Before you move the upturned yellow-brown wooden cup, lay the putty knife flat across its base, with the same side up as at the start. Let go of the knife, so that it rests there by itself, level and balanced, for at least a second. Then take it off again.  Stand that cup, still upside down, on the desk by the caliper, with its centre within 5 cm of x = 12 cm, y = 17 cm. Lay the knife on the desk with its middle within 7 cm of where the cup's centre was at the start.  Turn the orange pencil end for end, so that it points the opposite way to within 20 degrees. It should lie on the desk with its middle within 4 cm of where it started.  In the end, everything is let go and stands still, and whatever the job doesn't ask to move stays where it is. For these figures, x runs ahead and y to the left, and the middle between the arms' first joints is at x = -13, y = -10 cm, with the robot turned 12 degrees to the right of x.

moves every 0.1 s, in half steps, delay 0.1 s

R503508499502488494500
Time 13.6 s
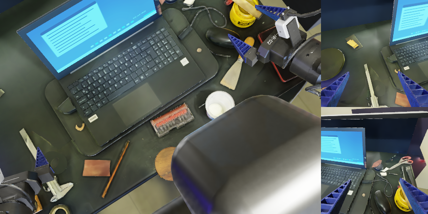C579 R552709348428526564567500575104e643658260 L417709265476557579595498530103e464685156

R504514501503476488500
R509522501502472482500
R510524499502472482500
R510524499502472482495 L512510501494504501500
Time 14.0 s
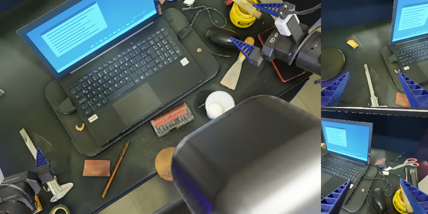C579 R552711348421531552553493584104e645649271 L417709265476557579595498530103e464685156

R512524501502470482495 L522518500490508501500
R509522501502470482495 L533524501484514502492
R511522502503470481500 L536528500482514502492
R509522501504470483500 L539528502480514501490
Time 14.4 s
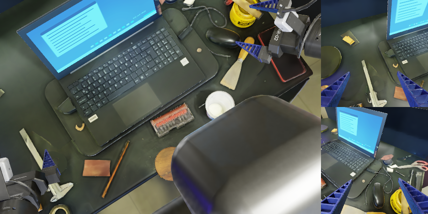C579 R554716348416541535532486594098e642637286 L422713265481563575597502524099e461684156

R511522502504470483500 L539528502483516500494
R511522502502472482500 L539528502483516500492
R509520504505472482500 L539530500480514501495
R508520503505470482495 L539528502482516502493
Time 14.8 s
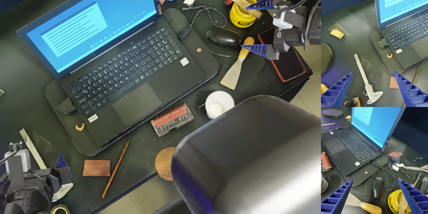C579 R556720348416552516506481598097e636631298 L430720265488574566599505512088e455683160

R508518503504470483495 L538528504482516502495
R507516507504470483495 L538528501482516502492
R507518507504472483500 L537528503483516500494
R506516506506472484500 L536530500483514500492
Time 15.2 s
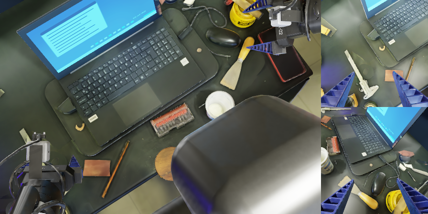C579 R557724348421561501485479597092e633632303 L437726265493581558600507502080e449684164

R505516503504470486500 L533530501482514502494
R504516505503470485500 L534528499480516501492
R506518506504472483500 L532528500480514501495
R506518506506472484494 L531528501482514502492
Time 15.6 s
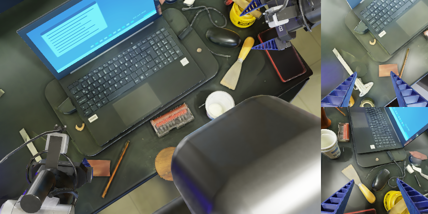C579 R559728348431571484459480589091e629638308 L445733265498589545599507490070e444685173

R505520503503470485494 L532528502482516502494
R507526504503470485493 L533528501483514500492
R509532508503472485500 L531528501483514500495e470494548
R513538506504472483495 L538536501483514500493e473494547
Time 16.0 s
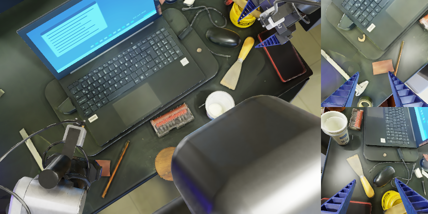C579 R561734349445579472439485577082e623645313 L452738265502594533598506479061e440687183

R511538505504472483500 L542542499483514503495
R509536504503470485495 L550548497483512500493
R509536504503470485500 L549550499483512500495
R507522504502484489500 L529530500490508501500e488496533
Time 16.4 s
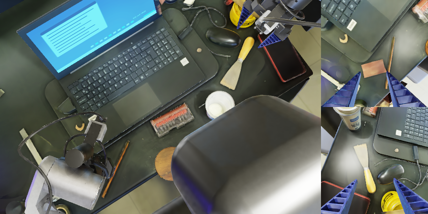C579 R563741349460584465424490564077e616650317 L459746265503597523595504470055e439688190

R505518503503486492500 L526526501493508500495e482490531
R508522503502484489500 L522528500491508503495
R504522501501484491500 L528530497490508501500
R503514502501488496500 L517520500493504500500
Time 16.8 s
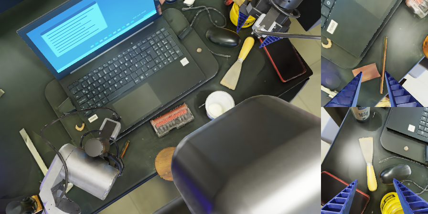C579 R564745350471588462415495553077e611653320 L466753265504599516593502464049e438689198

R504512501501490496494 L513516499493504500495e489490524
R504512501502492494494e482492512 L514516500494504501495e485486526
R503512499502492494500e483490510 L509514501496504502500
R505510503502492494500 L508512498497504501500
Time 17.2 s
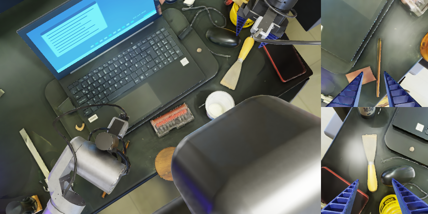C579 R565748350476589461412498548071e607654321 L468756264503599512593501462045e437688202

R503508502499494497500 L509510501497502501500
R502506501499496497500 L509508501497502501500e490490518
R504506501501496498500 L507508500497502501500e485486519
R501506498501496498500 L503508499497504501500
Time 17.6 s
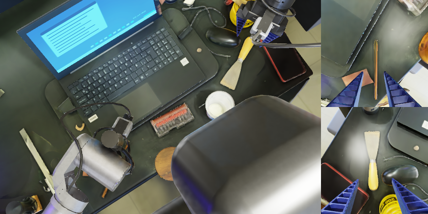C579 R566749351479589460410499544071e605654322 L470758265503599510592501461045e437688204

R503508499501496496500 L506508499
R500506500e488492507 L504504501
Re494490506 L503502502
R503500502 Le493492510
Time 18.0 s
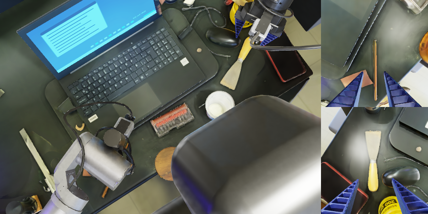C579 R565750350481590460410500543071e604653323 L470759264504600509592500460045e436687205

Le492492509
hold
hold
hold
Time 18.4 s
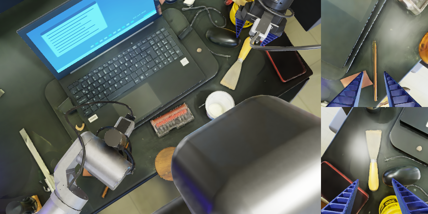C579 R566750350482590460410501543071e604653323 L471759265504600509592500460045e435686206

hold
L500504500498500499479
L501508498498500499479
L501510498500500500487
L504510498
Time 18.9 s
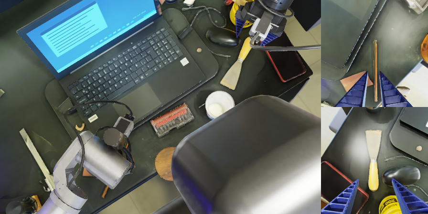C579 R566750350482590460410501543071e604653323 L470760265504600508592500460026e435686206

L504512498e493492507
L504512498e492492509
L498510499
L498510499
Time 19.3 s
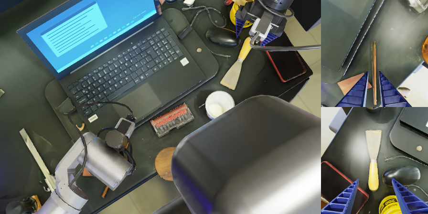C579 R566750350482590460410501543071e604653323 L471762264504600508592500460024e434686207

L500510500
L502510497
L504506498
L503506499
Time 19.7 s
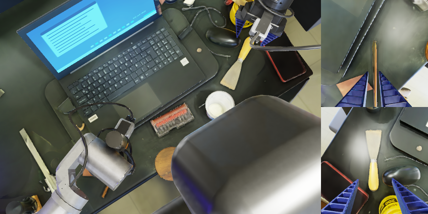C579 R566750350482590460410501543071e604653323 L470764264504600508592500460024e435686206

L503508499
L503510499
L504510498
L503508499
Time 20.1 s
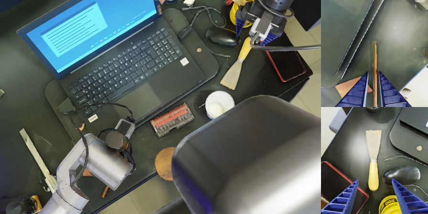C579 R566750350482590460410501543071e604653323 L470765264504600508592500460024e435686206

L500500500
hold
L500498500
hold
L500500500500500500488
L500502500500500500488
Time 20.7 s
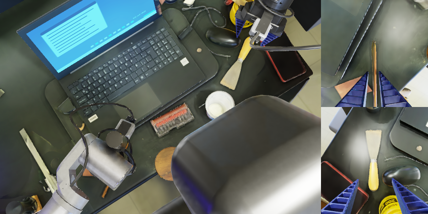C579 R566750350482590460410501543071e604653323 L470765264504600508592500460022e435686206

L500502500500500500480
L500502500500500500486
L498502499500500500493
L498502499500500500494
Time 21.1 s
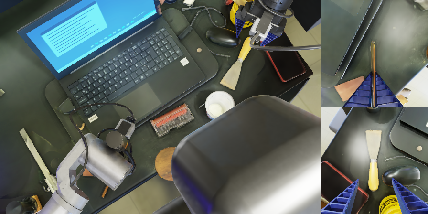C579 R566750350482590460410501543071e604653323 L471765264504600508592500460007e435686206

L498502499500500500494
hold
L497490498
L495476497498500503494
L478468478495500504494
L465470462492500504494
L452482449489500505494
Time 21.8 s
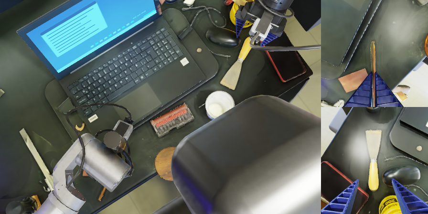C579 R566750350482590460410501543071e604653323 L466760259501600504592501460007e432683205

L458490448491500503494
L474496468496478502494
L494498491500456500494e498496489
Re497488505 L502500501500426500494e507510493
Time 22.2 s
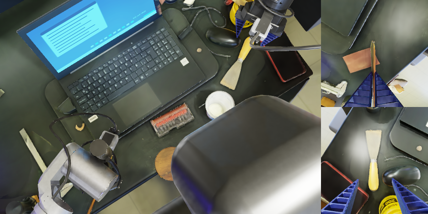C579 R566750350482590460410501543071e604653323 L461759253500600501597500475007e430681199

Re497488505 L499500502500404500494
L501500498501396498494
L501500498501394498494
L503500499500396500494
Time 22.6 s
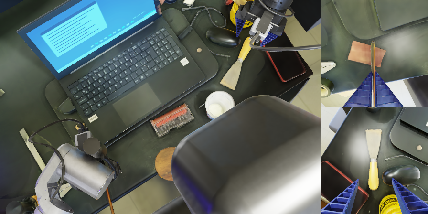C579 R566750351482590460410501543071e603652324 L460759252499600501592500540007e433684197

L502500501500396500494e521518483
L503500499501396498494e518514481
L500500500501398498494
L503500499501396498494
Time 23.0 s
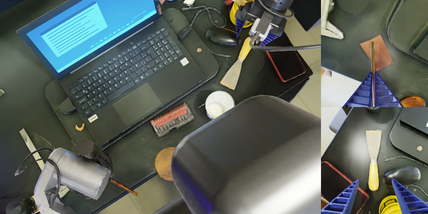C579 R566750350482590460410501543071e603651324 L460759252499600500528500596007e439689192

L503500499501396498494
L506500499501396498494e531518482
L503500499501396498494e526514486
R498504489499502502463e504486501 L502498501500398500494
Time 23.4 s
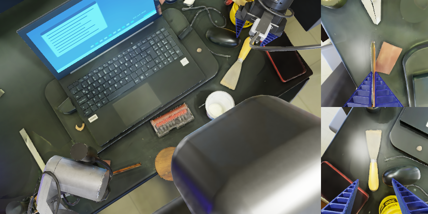C579 R566750350482590460410501543071e604651324 L460759251499600500452499588007e448695188

R495510475499504502463e513484499 L503500499500396500494
R498518470500502500477 L504500501501418498494
R496522471500502500495 L504500498501440498494e512504493
R499532480 L531506504495470504494e497502519
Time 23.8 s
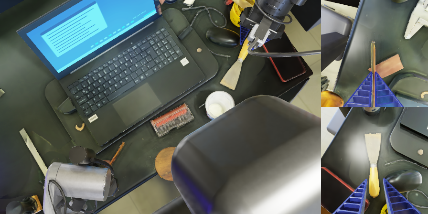C579 R564752347480590461411499545035e605650323 L461759251499600499412500547007e456699187

R501540488 L558514507488496507494
R501530496 L550510507492504502494
R504530498 L529516503494502501494
R503536499 L521524502493500503494e482496524
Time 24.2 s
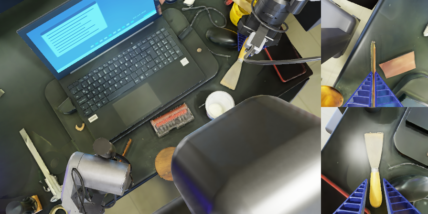C579 R564759345480590461411499545035e604654323 L469762252496600494408499540007e456700192

R502530497 L519520503e471490522
R503516499 L501510503
R500506500500502500466 L500504500500500500514
R499504497500500500466 L501502498500500500512e490494501
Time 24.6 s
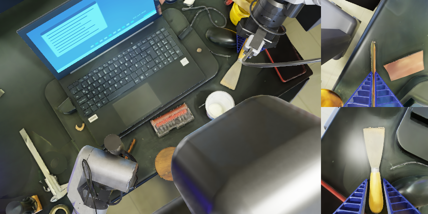C579 R564763345480590461411499545022e602656323 L471764252496600492409500541008e454699195

R499502497500500500479 L501500498500500500509e490494501
R501502498498500499479
R501502498498500499479
hold
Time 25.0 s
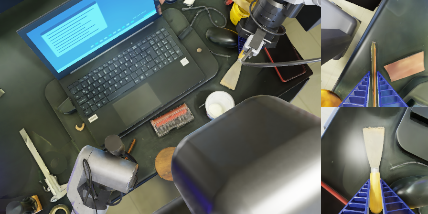C579 R564763345480590461411500545022e603655323 L471765252496600491409500541017e452699195

R501466498 L497470501502502501509
R501430498 L494440498502504501509
R499402502 L483432500504518498517
R494396498 L475440498507532497513e427450501
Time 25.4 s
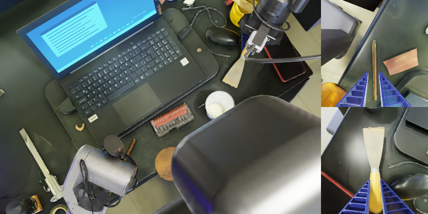C579 R565751345480590461411501546022e607648323 L471756252497600493411501546030e446695196

R483398486 L472442495507532497519e431444492
R470404470501502503490 L472442495508534498513
R458438455501504503490 L476448496508528498519
R452470449500506500490 L482454495505524496513e450442493
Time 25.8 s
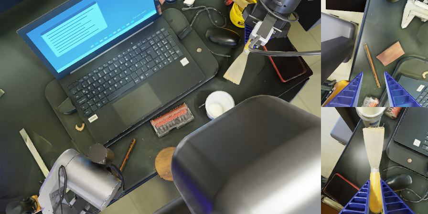C579 R561735341479590462412500548022e612638321 L466746250498600497423500564050e435686195

R453486444500506500490 L484458494504522498507e447436496
R455492445499506502490 L485472497503522499506
R456496444499506502490 L495486497501522498505
R455498445500506500490 L493490500500520500500e472458505
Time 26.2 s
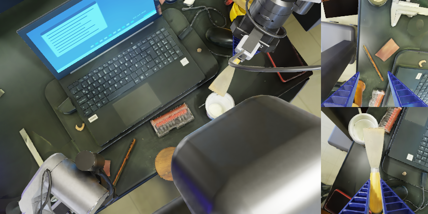C579 R552732330476590463415500553022e614634320 L464739249500600500435500576062e428676194

R455496445500506500490 L494488498500522500505e467450509
R451496443500504500490 L492490497500524500505
R454498443500504500490 L497490498501522498500
R454498443499506502490e491518506 L497490498501522498506
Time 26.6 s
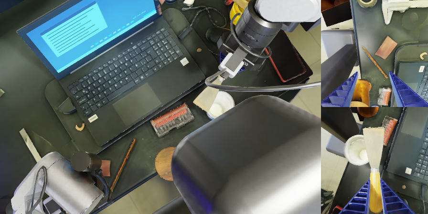C579 R541732318474590465419500558022e612635321 L463737249501600500450501586067e423669195

R455498441499506502490e488522507 L496488499501522498505e481460507
R455498441499504502490 L494490498500522500500e480458508
R458498440500504500490 L492490497500522500505
R458498440500506500490 L498490496498522499505
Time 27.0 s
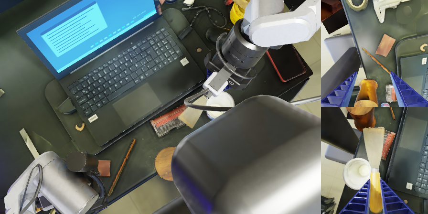C579 R534732308472590466422500562022e610638322 L462735249502600500463500593072e420664195

R459498439499506502490 L494490498498520499500
R461498440500506500490 L492490497500522500506
R462500438500504500490 L492488497501522498506
R462500438500504500490 L496488499501522498500e491472503
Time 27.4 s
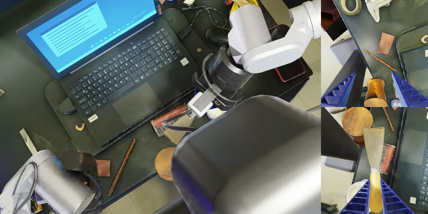C579 R524732294470590468426499567022e603642325 L461732248504600499482501598080e419660196

R465500438500506500490 L494488501500520500505e491472506
R465498438500506500490 L495488497498522499505
R466500439500504500490 L495490497498522499500
R466500439500504500490e448554501 L494490498500520500506
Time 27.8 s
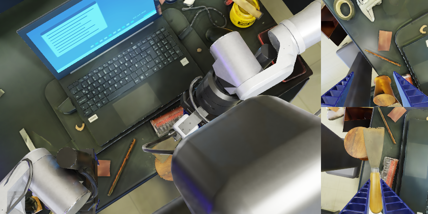C579 R517732282468590469430500571022e593650327 L461730248505600499498501600085e418656196

R465500438500506500490e445558496 L494488498501520498505
R465500438500506500490 L492488497501520498500
R467502444500506500490 L494488498500520500505
R473506451 L496488499500518500505
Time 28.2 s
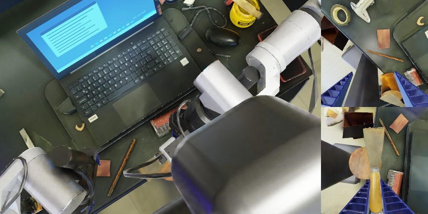C579 R511732271467590471433500575022e583658327 L460728247506600499512501599090e417654196

R476506460500504500490 L496490499500516500500
R482506469 L494492498500512500500
R488504482501504498490 L494494498500508500500
R492512490 L494492498500512500505
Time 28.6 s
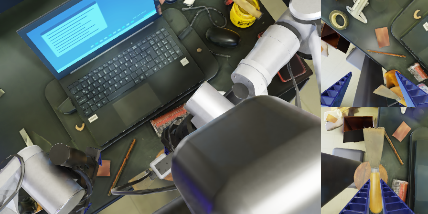C579 R506733262466590471436500577022e574665324 L460726247506600498524500597093e417653197

R493516493 L496492499498516499505
R497518493 L494492498500514500500
R498514496e490498501 L496492499500512500500e496482502
R498510499e491492503 L497494498500508500500e496482502
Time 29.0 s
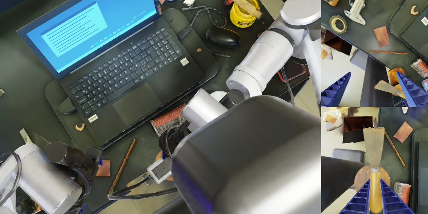C579 R506736260466590471436500577022e572667323 L459725247506600497535500594098e417651197

R496508502 L497494498500508500505
R498510503 L498494496498510499505
R499512502 L497492498498512499500
R499512502 L496492499500512500500
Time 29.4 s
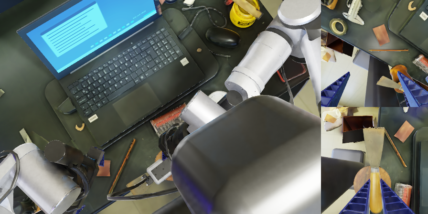C579 R505737260466590472436500577022e571666323 L459724247507600496542500591102e416649198

R499510502 L496494499500510500500
R499506502 L496496499
L496498499
hold
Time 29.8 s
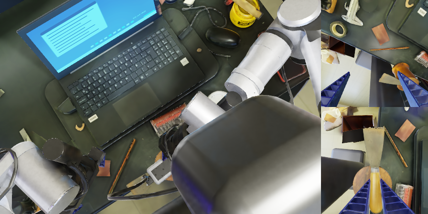C579 R505738260466590472436500577022e571667323 L459723247507600496546500589102e416649198

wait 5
R499500502500500500539
R500500500500500500539
R500500500500500500532
R500500500500500500512
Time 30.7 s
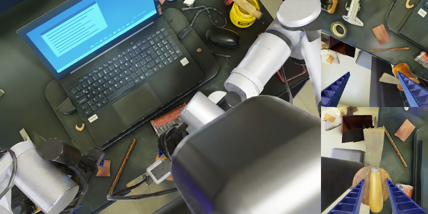C579 R505738261466590472436500577053e571667323 L458723247507600496546500589102e416649198

hold
hold
hold
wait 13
R500500500500500500460
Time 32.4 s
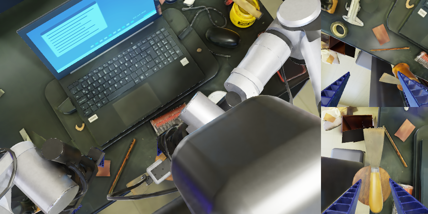C579 R505738261466590472436500577060e571667323 L458723247507600496546500589102e416649198

R500500500500500500460
R500500500500500500460
R500500500500500500473
R500500500500500500479
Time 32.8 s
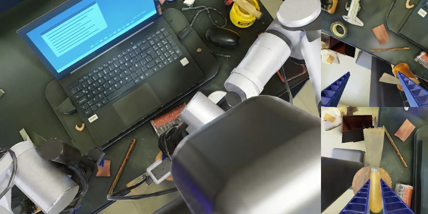C579 R505738261466590472436500577022e571667323 L458723247507600496546500589102e416649198

R500500500500500500479
R500500500500500500480
R509474511
R519448525
R526458547
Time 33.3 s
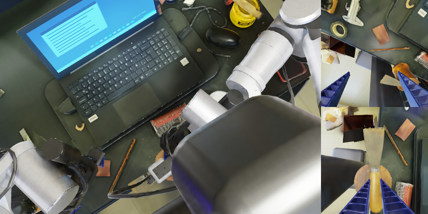C579 R508734263467590472436501577022e575664325 L458723247507600496546500589102e416649198

R534482557
R533496551
R531496550 L523502506500508500500
R535498555 L545502511500514500500
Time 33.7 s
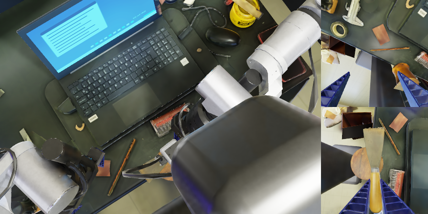C579 R514731273466590472435500576022e587655327 L459723247506600496547501588102e416650200

R533500551e568474493 L552502513501516498500
R533500551e566474489 L553504514501518498500e507516558
R537498556 L565508515500518500500e511518573
R533500556 L560506514500518500500
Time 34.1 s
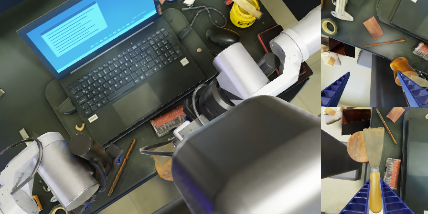C579 R521731282466590471435500576022e598649326 L469724250506600495555500583102e418654209

R533500556 L559510513500520500500
R536500558 L562514515500520500500
R533500556 L559512513499518497500e523504566
R534500554 L556514514501516498500e525496567
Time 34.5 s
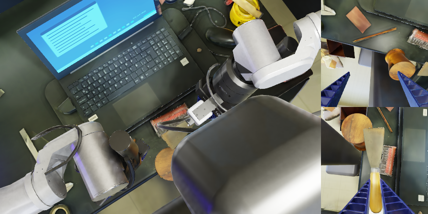C579 R528731293466590472435500576022e608641323 L481726253506600495566500575102e422660224

R536500561 L559520516500518500500
R534502557 L559518513500518500500
R532500553 L553520514500516500500
R530500549 L553522514500516500500e539498560
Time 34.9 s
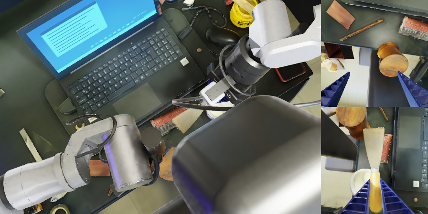C579 R535731304466590471435500576022e614636320 L492729256506600495574499567102e429662236

R527500549 L550522512499514502500e537490556
R518500531 L529514507499510502500
R507500514 L524512507498508499500
L524512507500508500500
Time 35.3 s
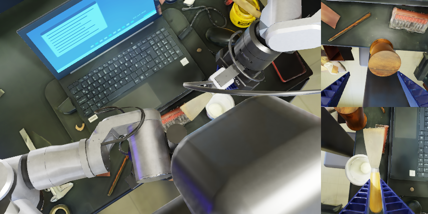C579 R540732311466590472436500577022e617634318 L501733259505600493579500561102e436661246

L525512505501508498500e519492525
L519510503500508500500e514488522
L514508504500506500500
L516506501
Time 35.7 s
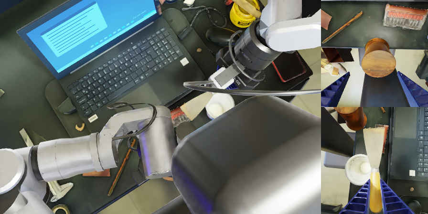C579 R540732311466590472436500577022e617633318 L505734260504600494582500557102e439661249

L512506501500504500500
L512506501
L511506502500504500500
L512506501e508492513
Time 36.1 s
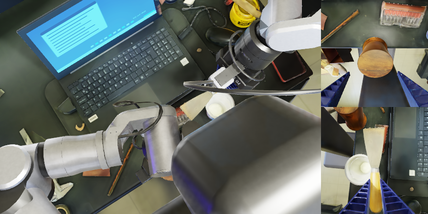C579 R540732311466590472436500577022e617633318 L507735261504600494583500556102e440661251

L509504501500504500500e507488512
L506502499
L504502498
L504502498
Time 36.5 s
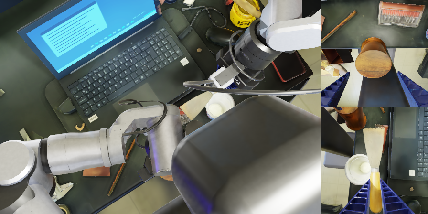C579 R540732311466590472436500577022e617633318 L508736261504600494584500554102e442660252

L504502498
L504500498
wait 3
L501512498
L499526497498502499500
L499538494
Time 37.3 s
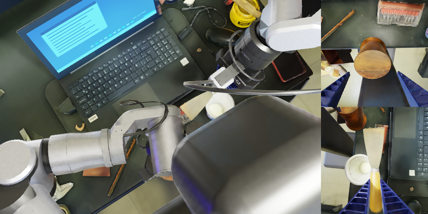C579 R540732311466590472436500577022e617633318 L508737261504600494584500554102e442661252

L499542494
L501544496
L501544496
L499530497
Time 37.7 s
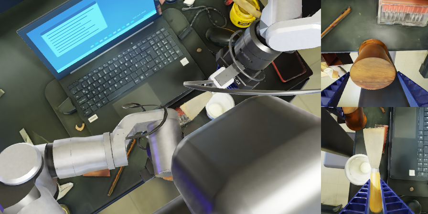C579 R540732311466590472436500577022e617633318 L508746260505600493585500553102e442665251

L498514496
L500504500500500500460
L500502500500500500460
L500502500500500500460e497508493
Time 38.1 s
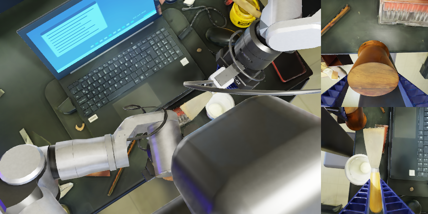C579 R540732311466590472436500577022e617633318 L508748260505600493585500553088e443667250

L500502500500500500460e497508493
L500502500500498500460
L500502500500498500460
L486474496
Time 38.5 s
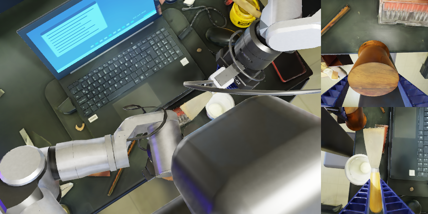C579 R540732311466590472436500577022e617633318 L508748260505600493585500553088e442667249

L475448490
L478456497
R483502482 L465480488501498498490
R467504463 L441492477500494500490
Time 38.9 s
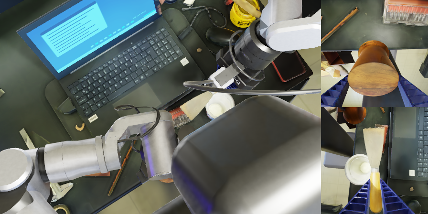C579 R539732311466590473437500578022e616635319 L503741258505600493584499554088e437663246

R461504454 L436494474500494500490
R460504452 L440496474500496500490e453492437
R455504445 L436498474500494500490e453492430
R454504443 L439500473
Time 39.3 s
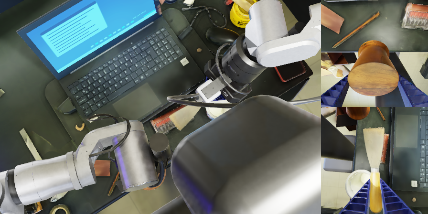C579 R530733301466590473437500578022e610640322 L490741252505600493582500557088e427659234

R455506445 L437500475500496500490
R455510445 L436500474500494500490
R456510447 L436500474500494500490
R459516446e455558506 L439498473500494500490
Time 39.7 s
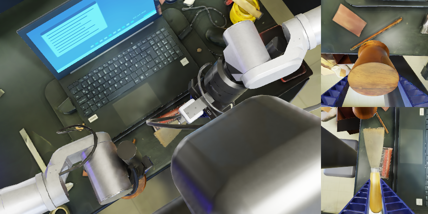C579 R521735291466590472437500577022e601648325 L477741247506600493581500559088e420654220

R459524446499500502490e452564499 L434498473500494500490
R461526447 L437500475
R473540458498504499490 L436500474500494500490e489472430
R480554462499506497490 L434500473500492500490e493470428
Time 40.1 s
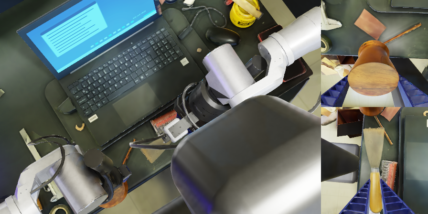C579 R513739282465589472437499578022e593658325 L466741242506600493580499560088e416647209

R486558464499506497490 L434500473499492502490
R491556470498506499490 L444506479499494502490
R497552479498506499490e499550473 L453510483
R498546482500506500490e501544474 L462512484500496500490
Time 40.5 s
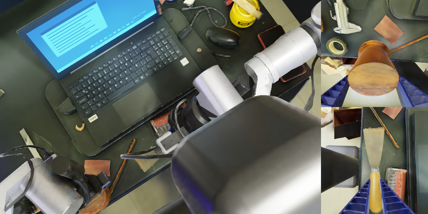C579 R510752276464590474441500581022e588669321 L453742238506600494578499563088e415642197

R497536486 L470510484
R499524490 L479506488
R499520494 L488512492
R498518496500502500490 L493516496
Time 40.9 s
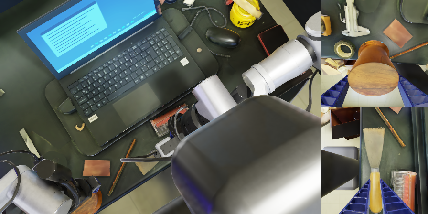C579 R510757274463590475443500582022e588674318 L449743236506600494577499564088e416640194

R501518496 L495518497
R501514496 L497514498
R501512496 L497512498
R498512496 L497510498
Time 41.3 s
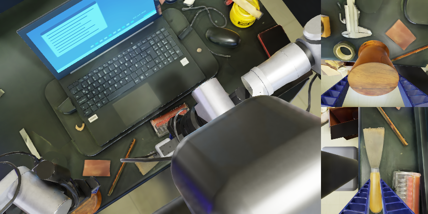C579 R510760274463590475444500583022e588676317 L448747235506600494577499564088e416641194

R499512497 L497510498
R499510497 L497510498
R499508497 L497510498
R499504497 L498506499
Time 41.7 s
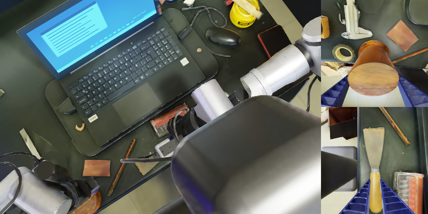C579 R510762274463590475444500583022e588677317 L448748235506600494577499564088e416642194

R499502497 L499504497
L499504497
L499504497
L499504497
L499504497
L499504497
L499504497
R500500500498500499522 L499504497499498502516
R500500500498500499522 L499504497499498502516
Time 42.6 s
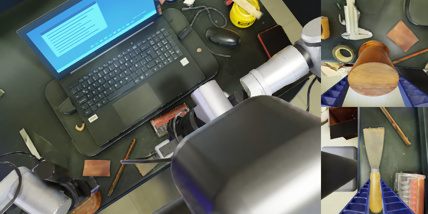C579 R510762273463590475444500583023e588677316 L448748236506600494577499564088e416642194

R499500502500500500518 L501502496500498500514
L498500496
hold
hold
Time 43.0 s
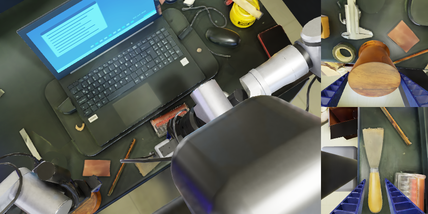C579 R510763274463590475444500583042e588677317 L448749235506600494576499565102e416642194

hold
R500468500 L500472500
R501436503 L500446500
R500414517 L497424508
R505408528 L494418508
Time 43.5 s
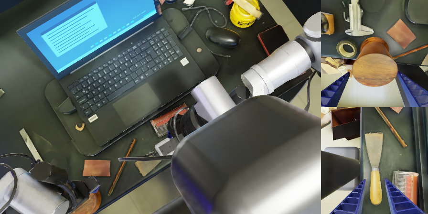C579 R510752274464590474444502583042e589672319 L448740234506600493576500565102e416636192

R508412539e526450522 L486416517
R510420546e532450517 L480418523
R507454529 L485452519
R499484512 L492484512
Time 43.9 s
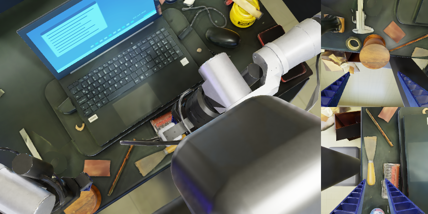C579 R512738281464590474444501583042e592664323 L446726237506600494576499565102e417629190

hold
hold
hold
hold
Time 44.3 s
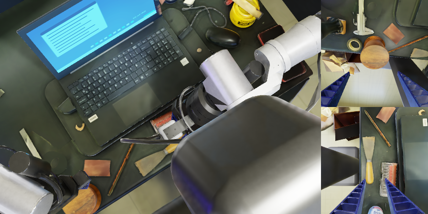C579 R512737281464590475444501583042e593663323 L445725237506600494576500565102e417628190

hold
hold
hold
hold
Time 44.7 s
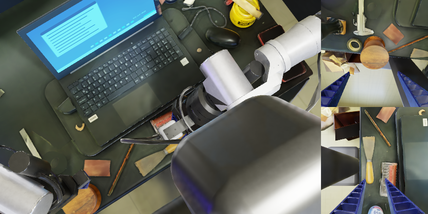C579 R512737281464590475444501583042e593663323 L445725238506600494576499565102e417628190

hold
hold
hold
hold
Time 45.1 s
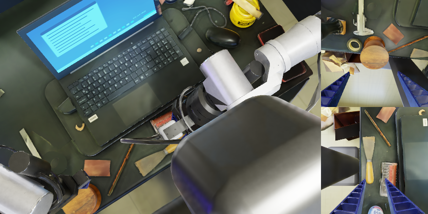C579 R512737281464590475444501583042e593663323 L445725238506600494576499565102e417628190

done
